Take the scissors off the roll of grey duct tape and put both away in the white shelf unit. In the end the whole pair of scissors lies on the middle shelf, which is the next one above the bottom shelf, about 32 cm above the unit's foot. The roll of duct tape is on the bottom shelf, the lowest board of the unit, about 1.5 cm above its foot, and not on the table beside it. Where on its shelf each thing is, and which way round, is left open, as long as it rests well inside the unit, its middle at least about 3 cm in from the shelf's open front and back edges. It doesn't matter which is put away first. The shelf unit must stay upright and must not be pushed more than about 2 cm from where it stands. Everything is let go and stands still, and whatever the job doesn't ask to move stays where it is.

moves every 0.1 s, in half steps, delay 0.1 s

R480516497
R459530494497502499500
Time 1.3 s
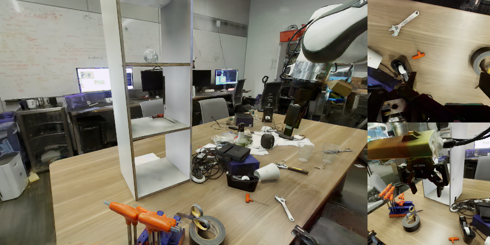C518 R589556388495599511432505427079e623461268

R437546492497504497495
R421556494497506497494
R414560494495506498495
R437546498497506497500
R440546499497506497500
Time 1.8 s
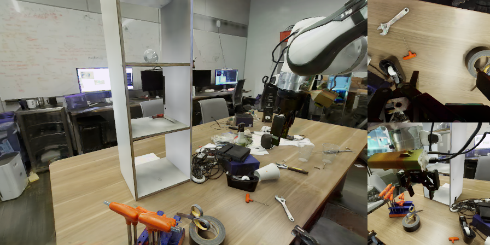C518 R578564385497600509431504427074e621459273

R435548499497508499500
R424554497496508500500
R439544497497506499500
R437546498497506499493
R434548500497508499493
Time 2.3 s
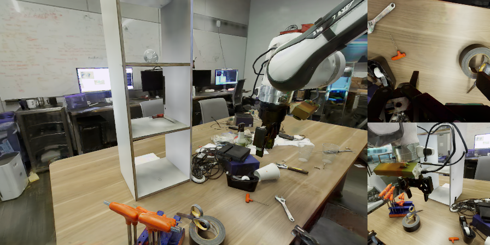C518 R567573384499600506430504429073e615456283

R424552497496508500495
R438542500497506499500
R437544503497506497500
R431546505497508497500
R420550505495508498500
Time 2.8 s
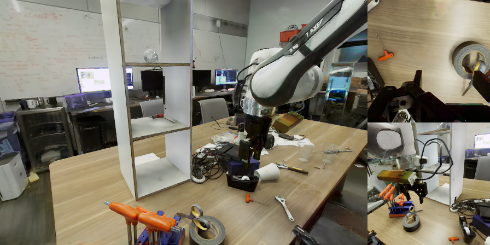C518 R557581381501600504428503430066e608454292

R434540506497508497500
R432544507497506497493
R427548506497508497493
R418552503495508498494
R433542504496506500500
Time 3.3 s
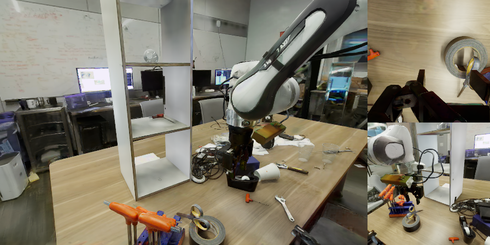C518 R545590380503600501427503432059e599454301

R431546505496506500500
R427548506497508499500
R418554503497508497500
R431544505497506499500
R429548504497506499492
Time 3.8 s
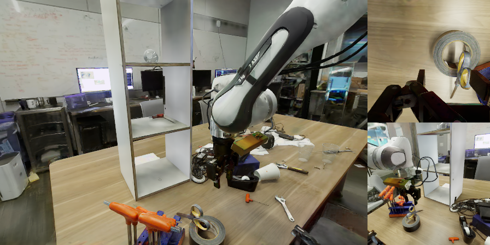C518 R534598378505600498426502433059e588456310

R431546505496508500492
R433544504496508500495
R436540505497508499500
R446532505497506499500
R453528505
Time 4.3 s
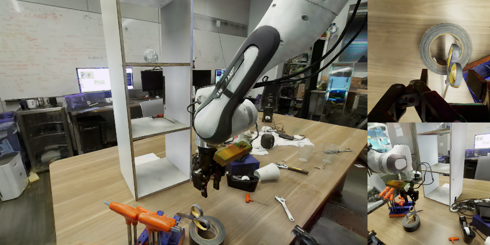C518 R524606377506600496424502435052e579459317

R459522505
R465518505
R467516504498506501500
R469514503498506501500
R471512502
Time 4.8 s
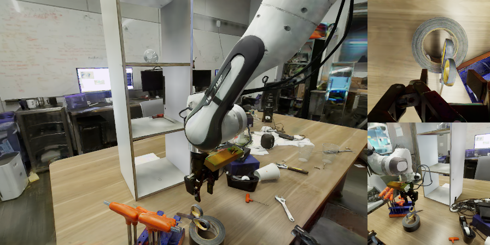C518 R519609377507600495424502435052e574462321

R471512502
R475510501
R479506501
R484504502
R486502503
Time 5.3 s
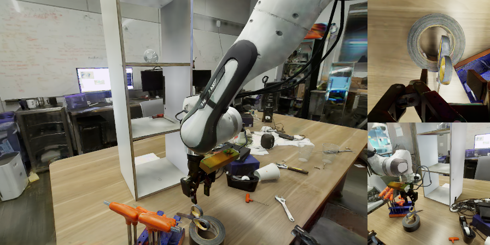C518 R516611377508600494424502435052e572463322

R488500502
R490500502
R492500501
hold
hold
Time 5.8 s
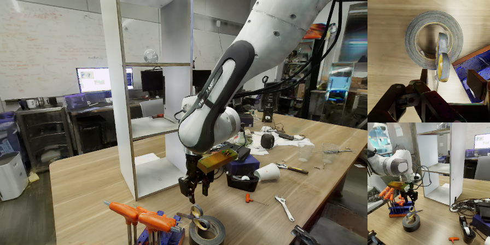C518 R515611377507600494422501437052e571464323

hold
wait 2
R504520499498502501500
R507540495497504503500
R509570495
R511590494
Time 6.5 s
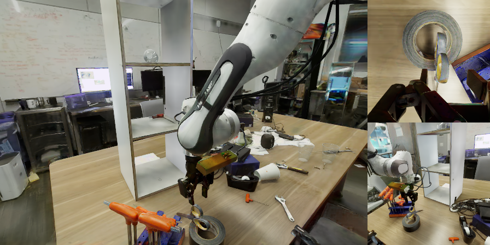C518 R514614377506600493421500439052e569465324

R513576495
R513570495
R510560498
R507544502
R505534502
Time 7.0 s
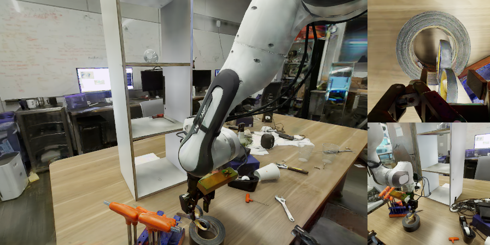C518 R516628375506600493420500440052e563471330

R504520505
R502510506
R502504506
R502502506
R502500506499496503486
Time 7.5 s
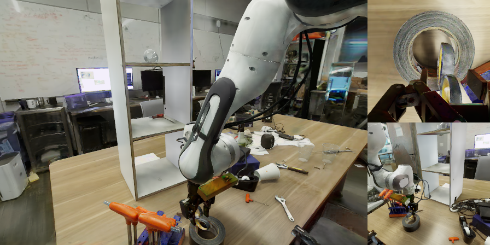C518 R516631375506600493420501440052e561473332

R505502507499496503486
R505502507499496503488
R504502505499494503500
R504502505499496503461
R503502503499496503461
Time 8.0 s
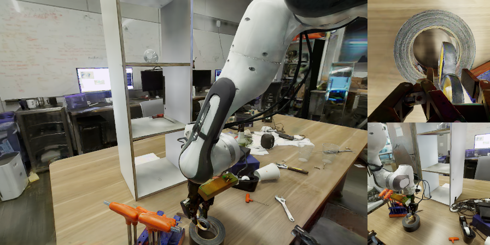C518 R516632375505600492420500440038e561473332

R500500500500498500462
R499500498500500500470
R499500498500500500479
R499500498500500500484
R499500498500500500484
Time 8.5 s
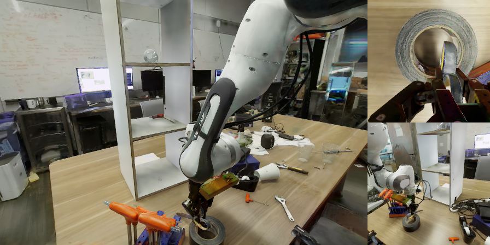C518 R516632376505600492421499439017e562473333

R499500498500500500484
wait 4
R499478498
R499458498
R498420505507494497490
R499384509515488494490
R503366514524480491490
R508360516532476488490
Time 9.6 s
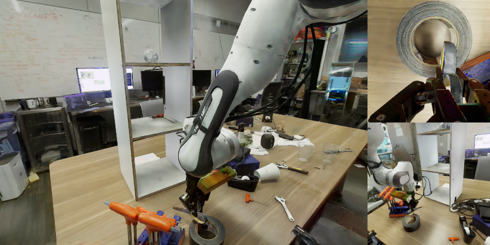C518 R513624378504600497424501435017e564470329

R514370514536476487490
R518380513537476486490
R518388514539476485490
R520390518540476487490
R519404516534480489490
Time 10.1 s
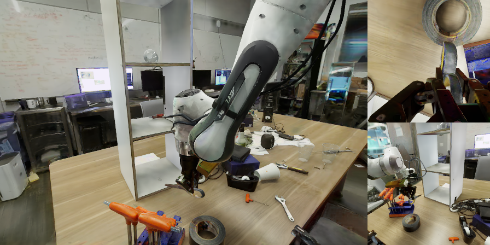C518 R510604383508597522439522424017e572461317

R521416516529484491490
R524442508519492493490
R526462505512498493490
R526476501509502495490
R524484502507504495490
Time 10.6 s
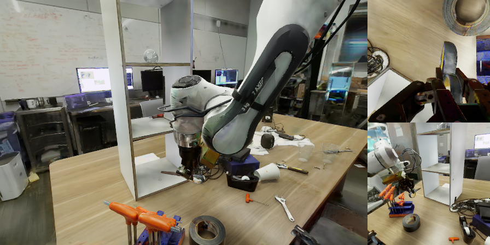C518 R509593385508593535449534421017e579458312

R524486502505506496490
R524484502505506496490
R520484501504504499490
R513488499
R507492497
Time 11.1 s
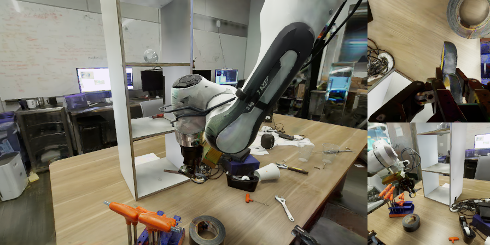C518 R512592386510593537448536422017e580457312

R504498499
hold
R498502501
R496504501
R497502503
R497502503
R497502503
R497502503
R497502503
R497502503
R497502503
R497502503
R497502503
R497502503
R497502503
R497502503
R496502501
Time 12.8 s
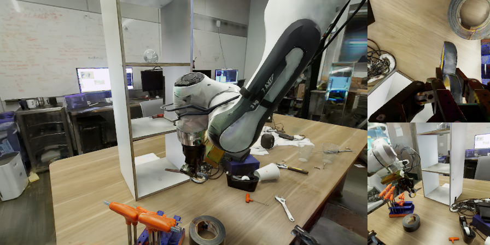C518 R512591385510592537448536423017e581457311

hold
hold
hold
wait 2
R498480511507494497490
R498460524514490497490
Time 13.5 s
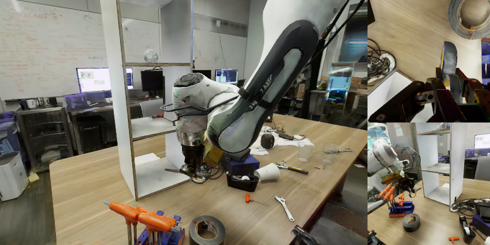C518 R512591386510592537448537423017e581457311

R499426543525480493490
R502398557533474492490
R507376568540472491490
R508366572541472491490
R501370583543472490490
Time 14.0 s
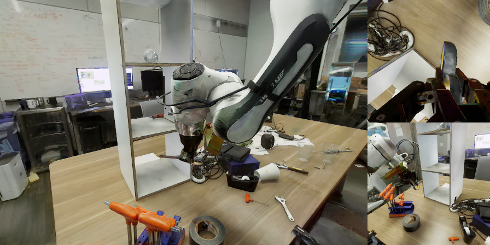C518 R509579395506584553463551423017e585456309

R493376595541472491490
R483406596533476492490
R475432593528482494490
R468454589521484494490
R470476567513488495490
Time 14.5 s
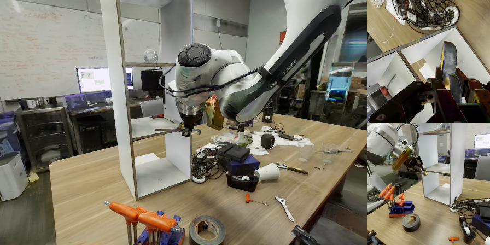C518 R507559412500570572477570432017e589455308

R460492571509490496490
R454500575507490497490
R445502587507488497490
R454502575506490498490
R453506578505490496490
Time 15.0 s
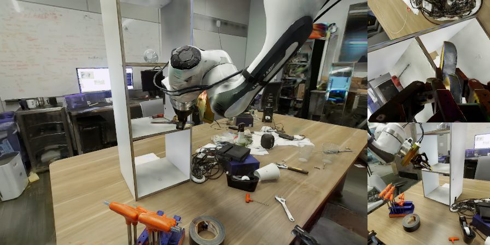C518 R501556424499565576480574436017e582457313

R450508581505490496490
R443510588504490499490
R451510574502492499490
R449512575502492499490
R446512578502494499490
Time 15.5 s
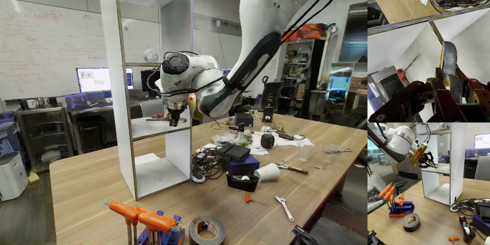C518 R493557437497562578483577438017e572463321

R440510585502494499490
R449510573502494499490
R447516576502492499490
R447520574500492500490
R449520573500494500490
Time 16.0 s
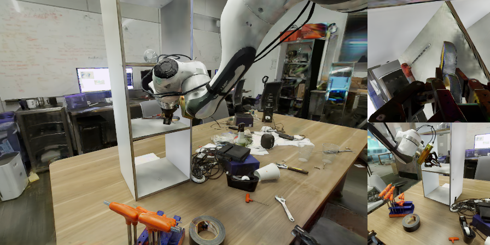C518 R485558450497561579485578440017e564469328

R457516557
R460520547
R464524539498494501490
R469524535498494501490
R473522531
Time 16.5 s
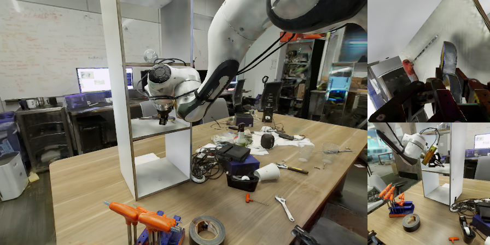C518 R480561459497560580486579440017e558476334

R476518526
R478516521
R479514519
R481514518
R481516518
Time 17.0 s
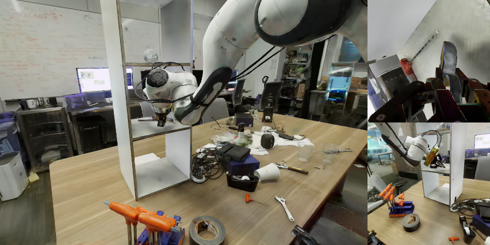C518 R477564463497560580486579440017e556481337

R482514515
R485510512
R488506507
R491504505
R491502504
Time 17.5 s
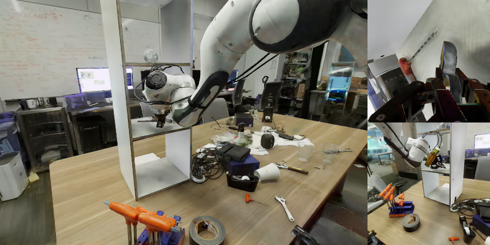C518 R476566464497560580486579441017e554483338

R493502503
R494502502
R496502501
hold
hold
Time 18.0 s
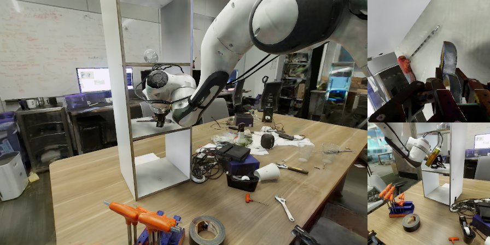C518 R475566465495561579487578439017e555483339

hold
hold
hold
hold
R502500499500500500520
R502500499500500500520
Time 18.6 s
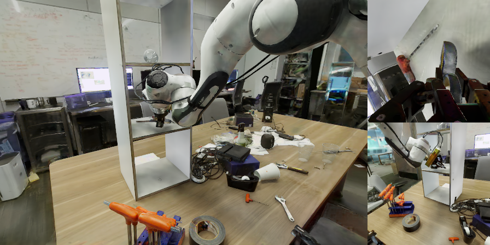C518 R475566465494561579487578439017e555483339

R501500497500500500520
R501500497500500500511
R503498486
R506496472
R511494449
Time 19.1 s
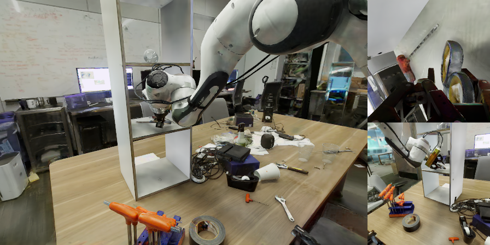C518 R475566465494561579487578439036e555483339

R517490425
R532484404499504503500
R547478392495508504500
R555478402495510504500
R570480403491514505500
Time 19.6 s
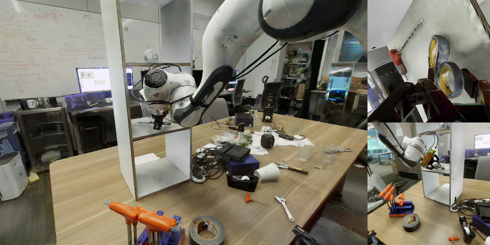C518 R474565454492562578487577437036e557478334

R583484402489518506500
R590488398486520508500
R578492413488518507500
R579504410484522508500
R583518409479526512500
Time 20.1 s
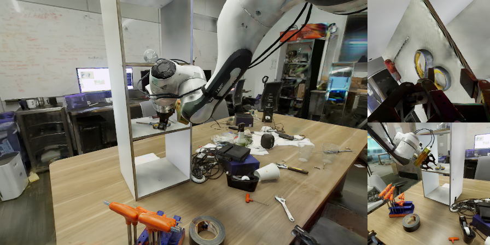C518 R482563442493567574479572433036e564469327

R584528406477528513500
R586536405473530514507
R586542405472530517507
R577540415474528516505
R576544418474528516500
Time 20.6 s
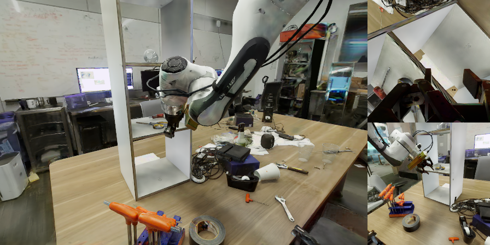C518 R493569429497577564464559428043e571464322

R574548418473528519500
R568544425475524518500
R568548425473524519507
R571550422471526520507
R564544426475522518506
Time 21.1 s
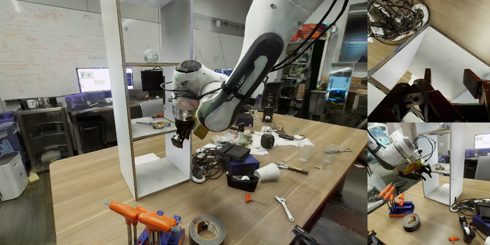C518 R502578419497586551447542426047e576461320

R566546426476522516500
R567550423476520516500
R566550421474520516500
R566554421476518516507
R566556421476518516507
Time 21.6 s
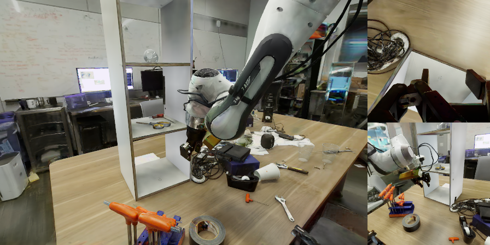C518 R512588410493592538433524430051e579460319

R566560419478518515505
R554546433483514511500
R552548433486512509500
R549552432486510509500
R552564429485512512500
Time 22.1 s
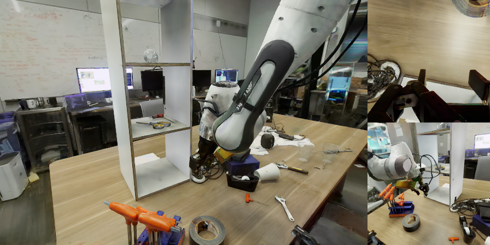C518 R520599400488595528425510435057e580460320

R546554440488508509500
R545564444491506505500
R541570446495504504500
R542582441495504504500
R534570449
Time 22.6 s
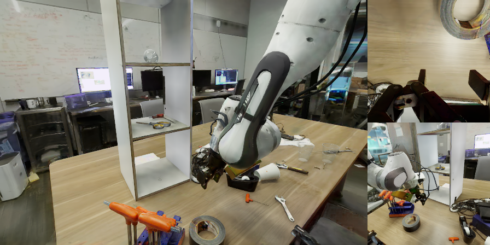C518 R526609392484596524421502438057e579461324

R532574449
R529570453499500503500
R527570453
R528566455
R524554463
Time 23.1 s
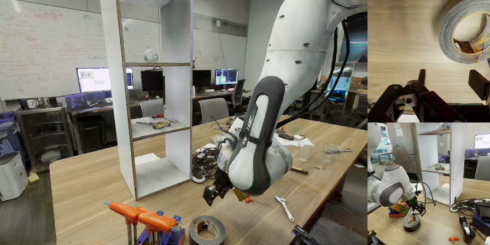C518 R530622386482595524421500439057e574467332

R520544469500500500500
R519534471
R517528472
R517526472
R516522475
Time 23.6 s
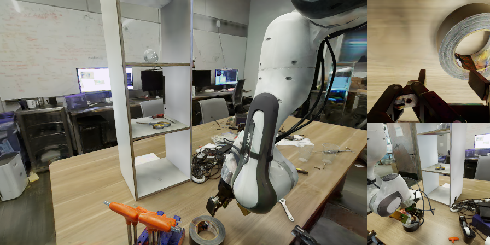C518 R532629383481595524421500439057e570472339

R516520475
R516520475
R516518475
R515514477
R513508478
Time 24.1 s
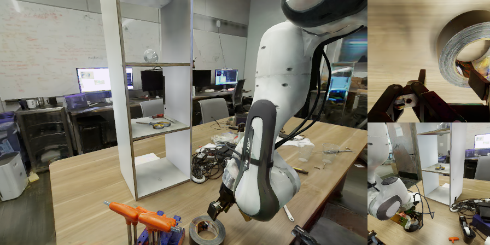C518 R533632381480595524421499439057e569475341

R512504481
R511502483
R511502483
R511502483
R509500484
R508500488
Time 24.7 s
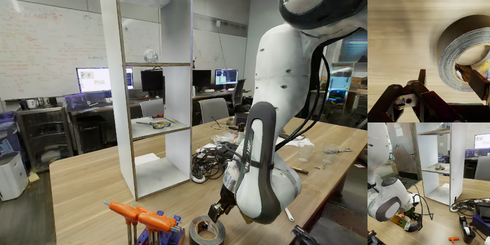C518 R534633380481595524421499439057e568476341

R507498495
R504496499
R501496502
R499496503
R498496501
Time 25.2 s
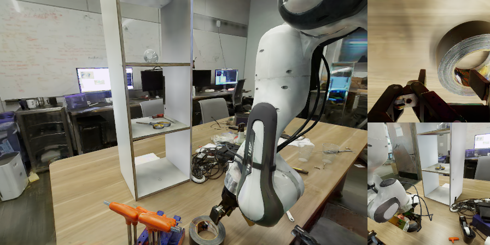C518 R535633379482595524421500439057e567476341

R498496501
R498496501
R498496501
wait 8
R497516503500500500500
R492532507
R488554513
R482574520
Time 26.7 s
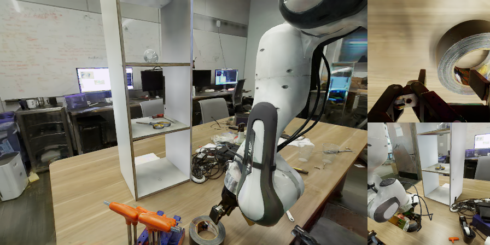C518 R535633378482595524421500439057e567476341

R479580525
R480580527
R484568525
R487554522
R488540519
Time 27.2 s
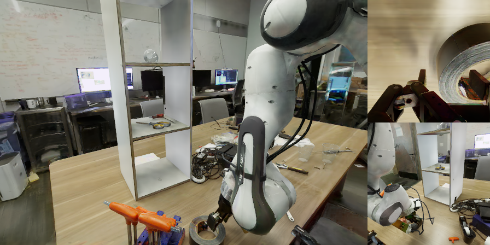C518 R533643380482596523421500439057e563484347

R489530517
R490522514
R492520512
R493520511503498503495
R495520510503498503495
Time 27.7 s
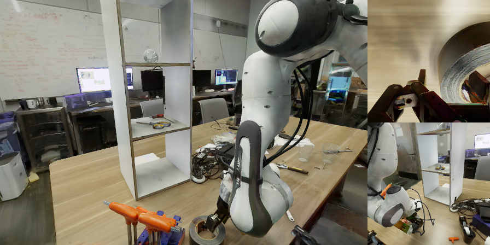C518 R532645381482596523421500439056e562487349

R497520508
R498516505
R498510505502498499460
R498506505502498499460
R498504505502498499460
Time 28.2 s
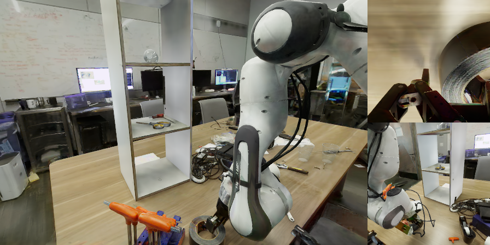C518 R532647382481595524421500439044e561489350

R499502503500498500460
R501502502500498500470
R501502502500500500470
R502502499500500500470
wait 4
R506476504
R509450507
R523406515500504500490
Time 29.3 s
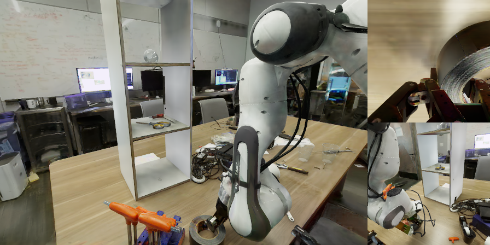C518 R532647382481595524421500438030e561488350

R534362523500510500490
R541348519497512499490
R542348510497512499490
R534384494496508500490
R523422481496506500490
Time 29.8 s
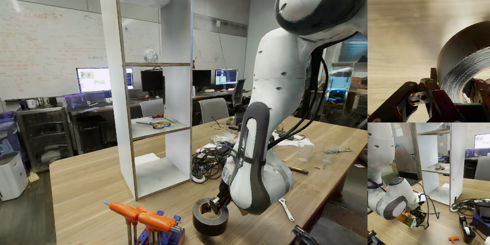C518 R536632390482595527418501443030e569477343

R513452473
R507470474
R504476477
R501476480
R497474486
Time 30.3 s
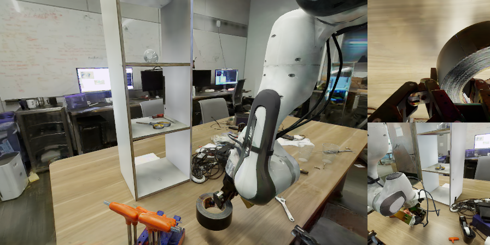C518 R538627388484595526418501443030e573471338

R495474493
R495480498
R498488501
hold
hold
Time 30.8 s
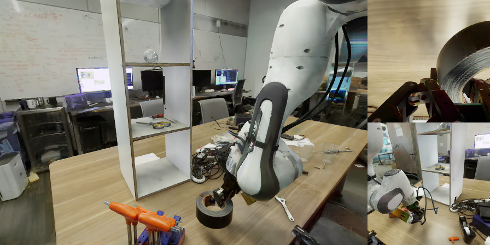C518 R538623387483595525417500444030e575468335

R499506503
R497506503
R496506501
R497506503
R497506503
R499506503
R489502528503504501490
R479498553503510503490
R463494576508514503490
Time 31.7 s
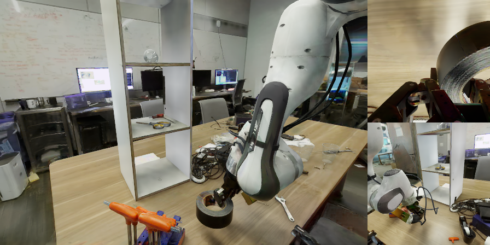C518 R538623387483595526417500445030e575468335

R452492589508518503490
R445494591510520503490
R453500567507514502490
R445502559507512502490
R438504558507514502490
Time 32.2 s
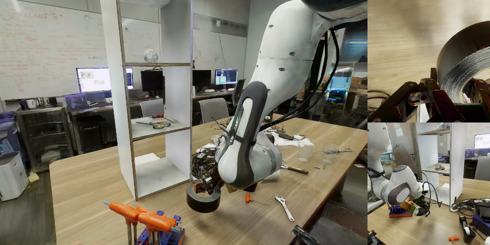C518 R530620401482593532412500452030e571470336

R430502565510514503490
R441502554509512501490
R437504554509512501490
R435504559509512501490
R427502566511514502490
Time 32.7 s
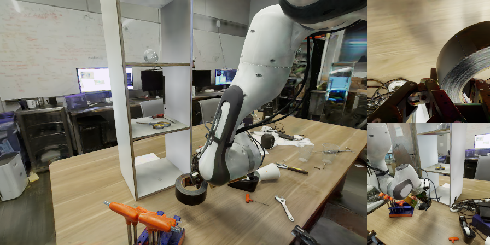C518 R519620409483591537409499459030e563474335

R440502555509510501490
R439502559509512501490
R437504565511514500490
R430502576511514502490
R440502561511512500490
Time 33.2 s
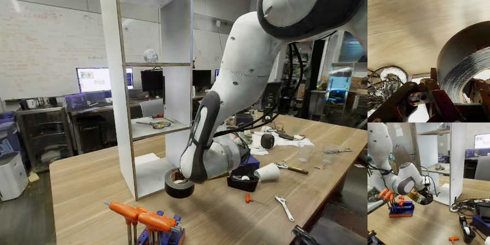C518 R507619418484590542406499465030e553480333

R440504568511512500490
R442504573513514499490
R436504584513516501490
R446504572511512502490
R443508575513512499490
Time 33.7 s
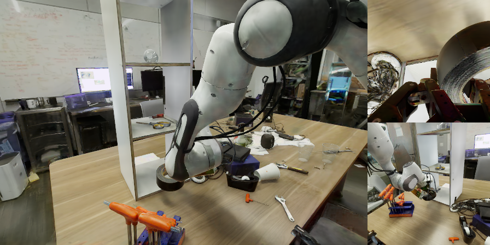C518 R498620429486587547404499473030e544488331

R445514581513514499490
R440514591513516499490
R448512571513512501490
R448530567511506500490
R452548561509504501490
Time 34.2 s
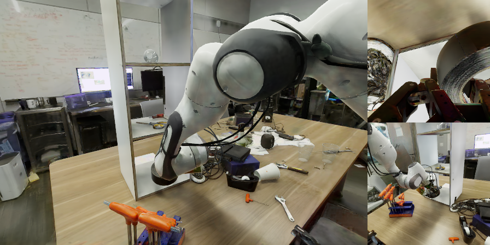C518 R490622441490586551402500481030e536499331

R456554559508504499490
R455556566508502499490
R453552567506500500490
R452544565507500502490
R452532561507500502490
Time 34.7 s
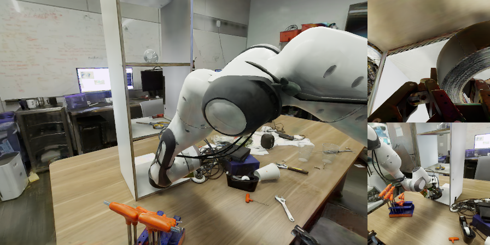C518 R485632449492585552401501484030e532513334

R457522555507498502490
R458514546504498500490
R461510538
R465506532
R468506527504496500490
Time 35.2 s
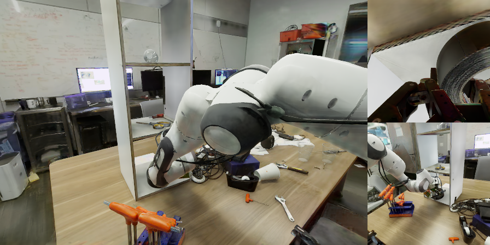C518 R482637456492585552401500485030e532523338

R472504521506496500490
R475506518506498500490
R476510516
R476510516
R479506512
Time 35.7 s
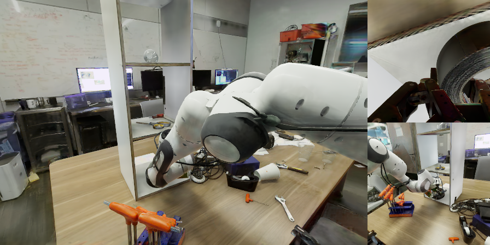C518 R480639459492584553401500485030e532527340

R480506510
R483506506
R484506504
R484506504
R486506503
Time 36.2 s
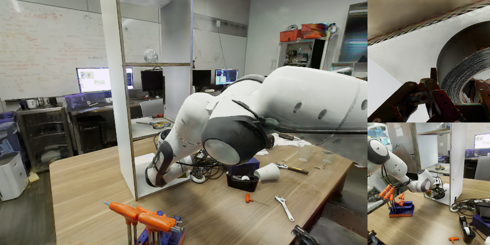C518 R479639460492584553401500485030e532528340

R485506501
R489506500
R492506497
R496506495
R500506494
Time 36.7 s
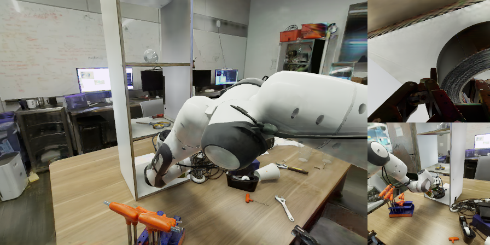C518 R477639461491583555401501484030e532530340

R502506493
R502506493
R502506493
R501504491498500501530
R501502491498498501530
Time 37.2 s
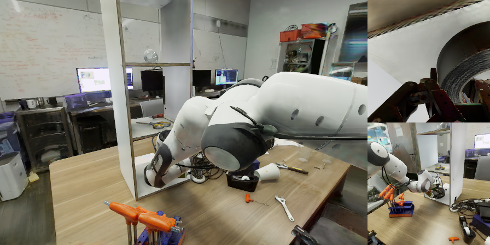C518 R477639461491583555401500484030e532530340

R501502491498498501530
R501498491498498501523
R504480488503500501514
R506464483508500503506
R515440466514500503500
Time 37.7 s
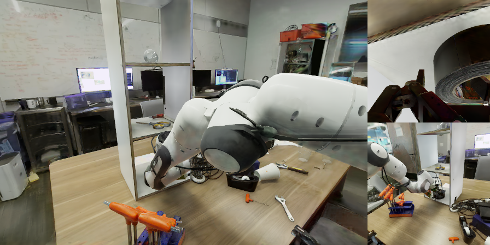C518 R476640459491583555401500483060e531530338

R526420450520500503500
R543416432516502503500
R552422423509502501500
R558434422
R559442430
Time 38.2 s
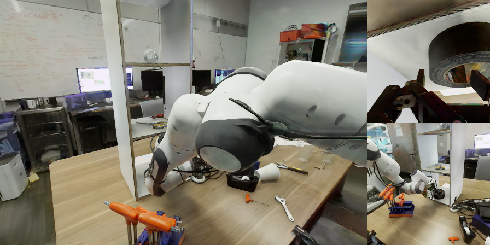C518 R476631453489577563402500482060e527524330

R553452443
R548458452
R541462457
R536466461
R531468463
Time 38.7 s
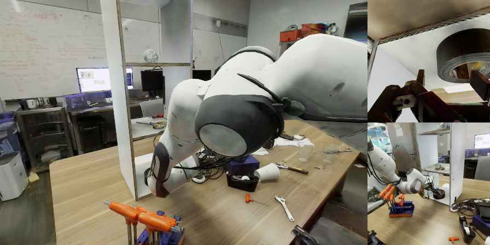C518 R482627446490577563401500485060e527515325

R529468463
R527468464
R526468467
R523470470
R521472475
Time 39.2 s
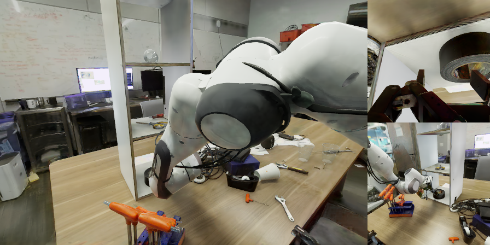C518 R484625442490577563401500485060e527512323

R518476480
R517476483
R517478483
R515482484
R511488485
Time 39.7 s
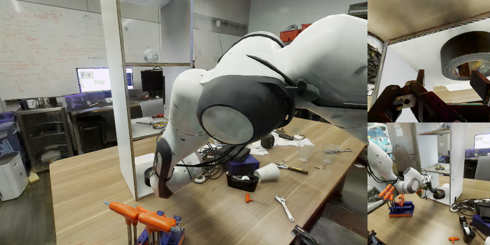C518 R485623441490577564401500484060e527509323

R507494489
R502498495
hold
R500504504
R498504507
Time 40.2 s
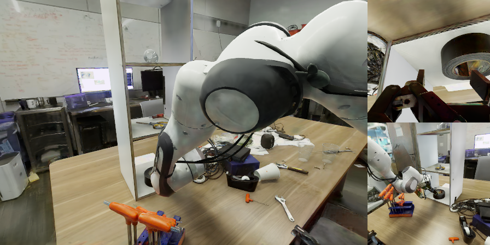C518 R487621439490577562401500483060e529505322

R498504507
R498504507
R498504507
R498504507
R496502506
R495502504
R493502505
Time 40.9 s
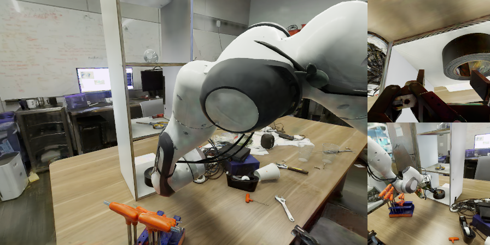C518 R487622439490577562401500484060e529505322

R495502504
R495502504
R499504503
R499504503
hold
hold
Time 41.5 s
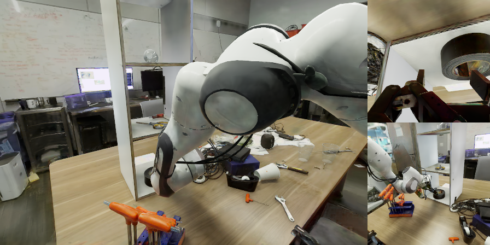C518 R486622439489577563401500483060e529506323

hold
hold
hold
hold
hold
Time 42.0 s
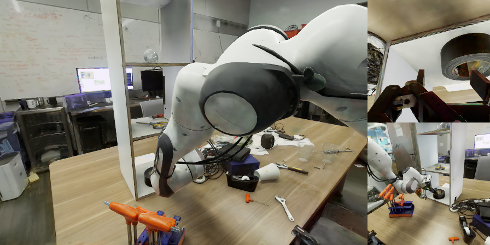C518 R486622440489577563401500483060e528506323

hold
hold
hold
hold
hold
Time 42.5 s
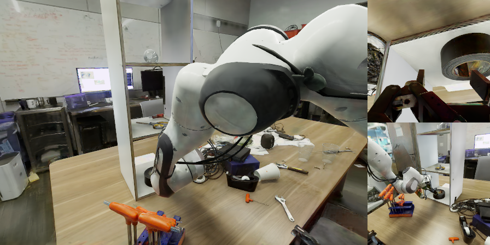C518 R486622440489577563401500483060e528506323

hold
hold
hold
hold
hold
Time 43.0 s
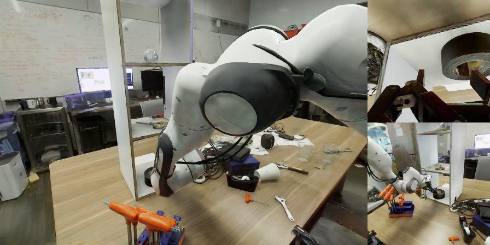C518 R486622440490577563401500483060e529506323

done
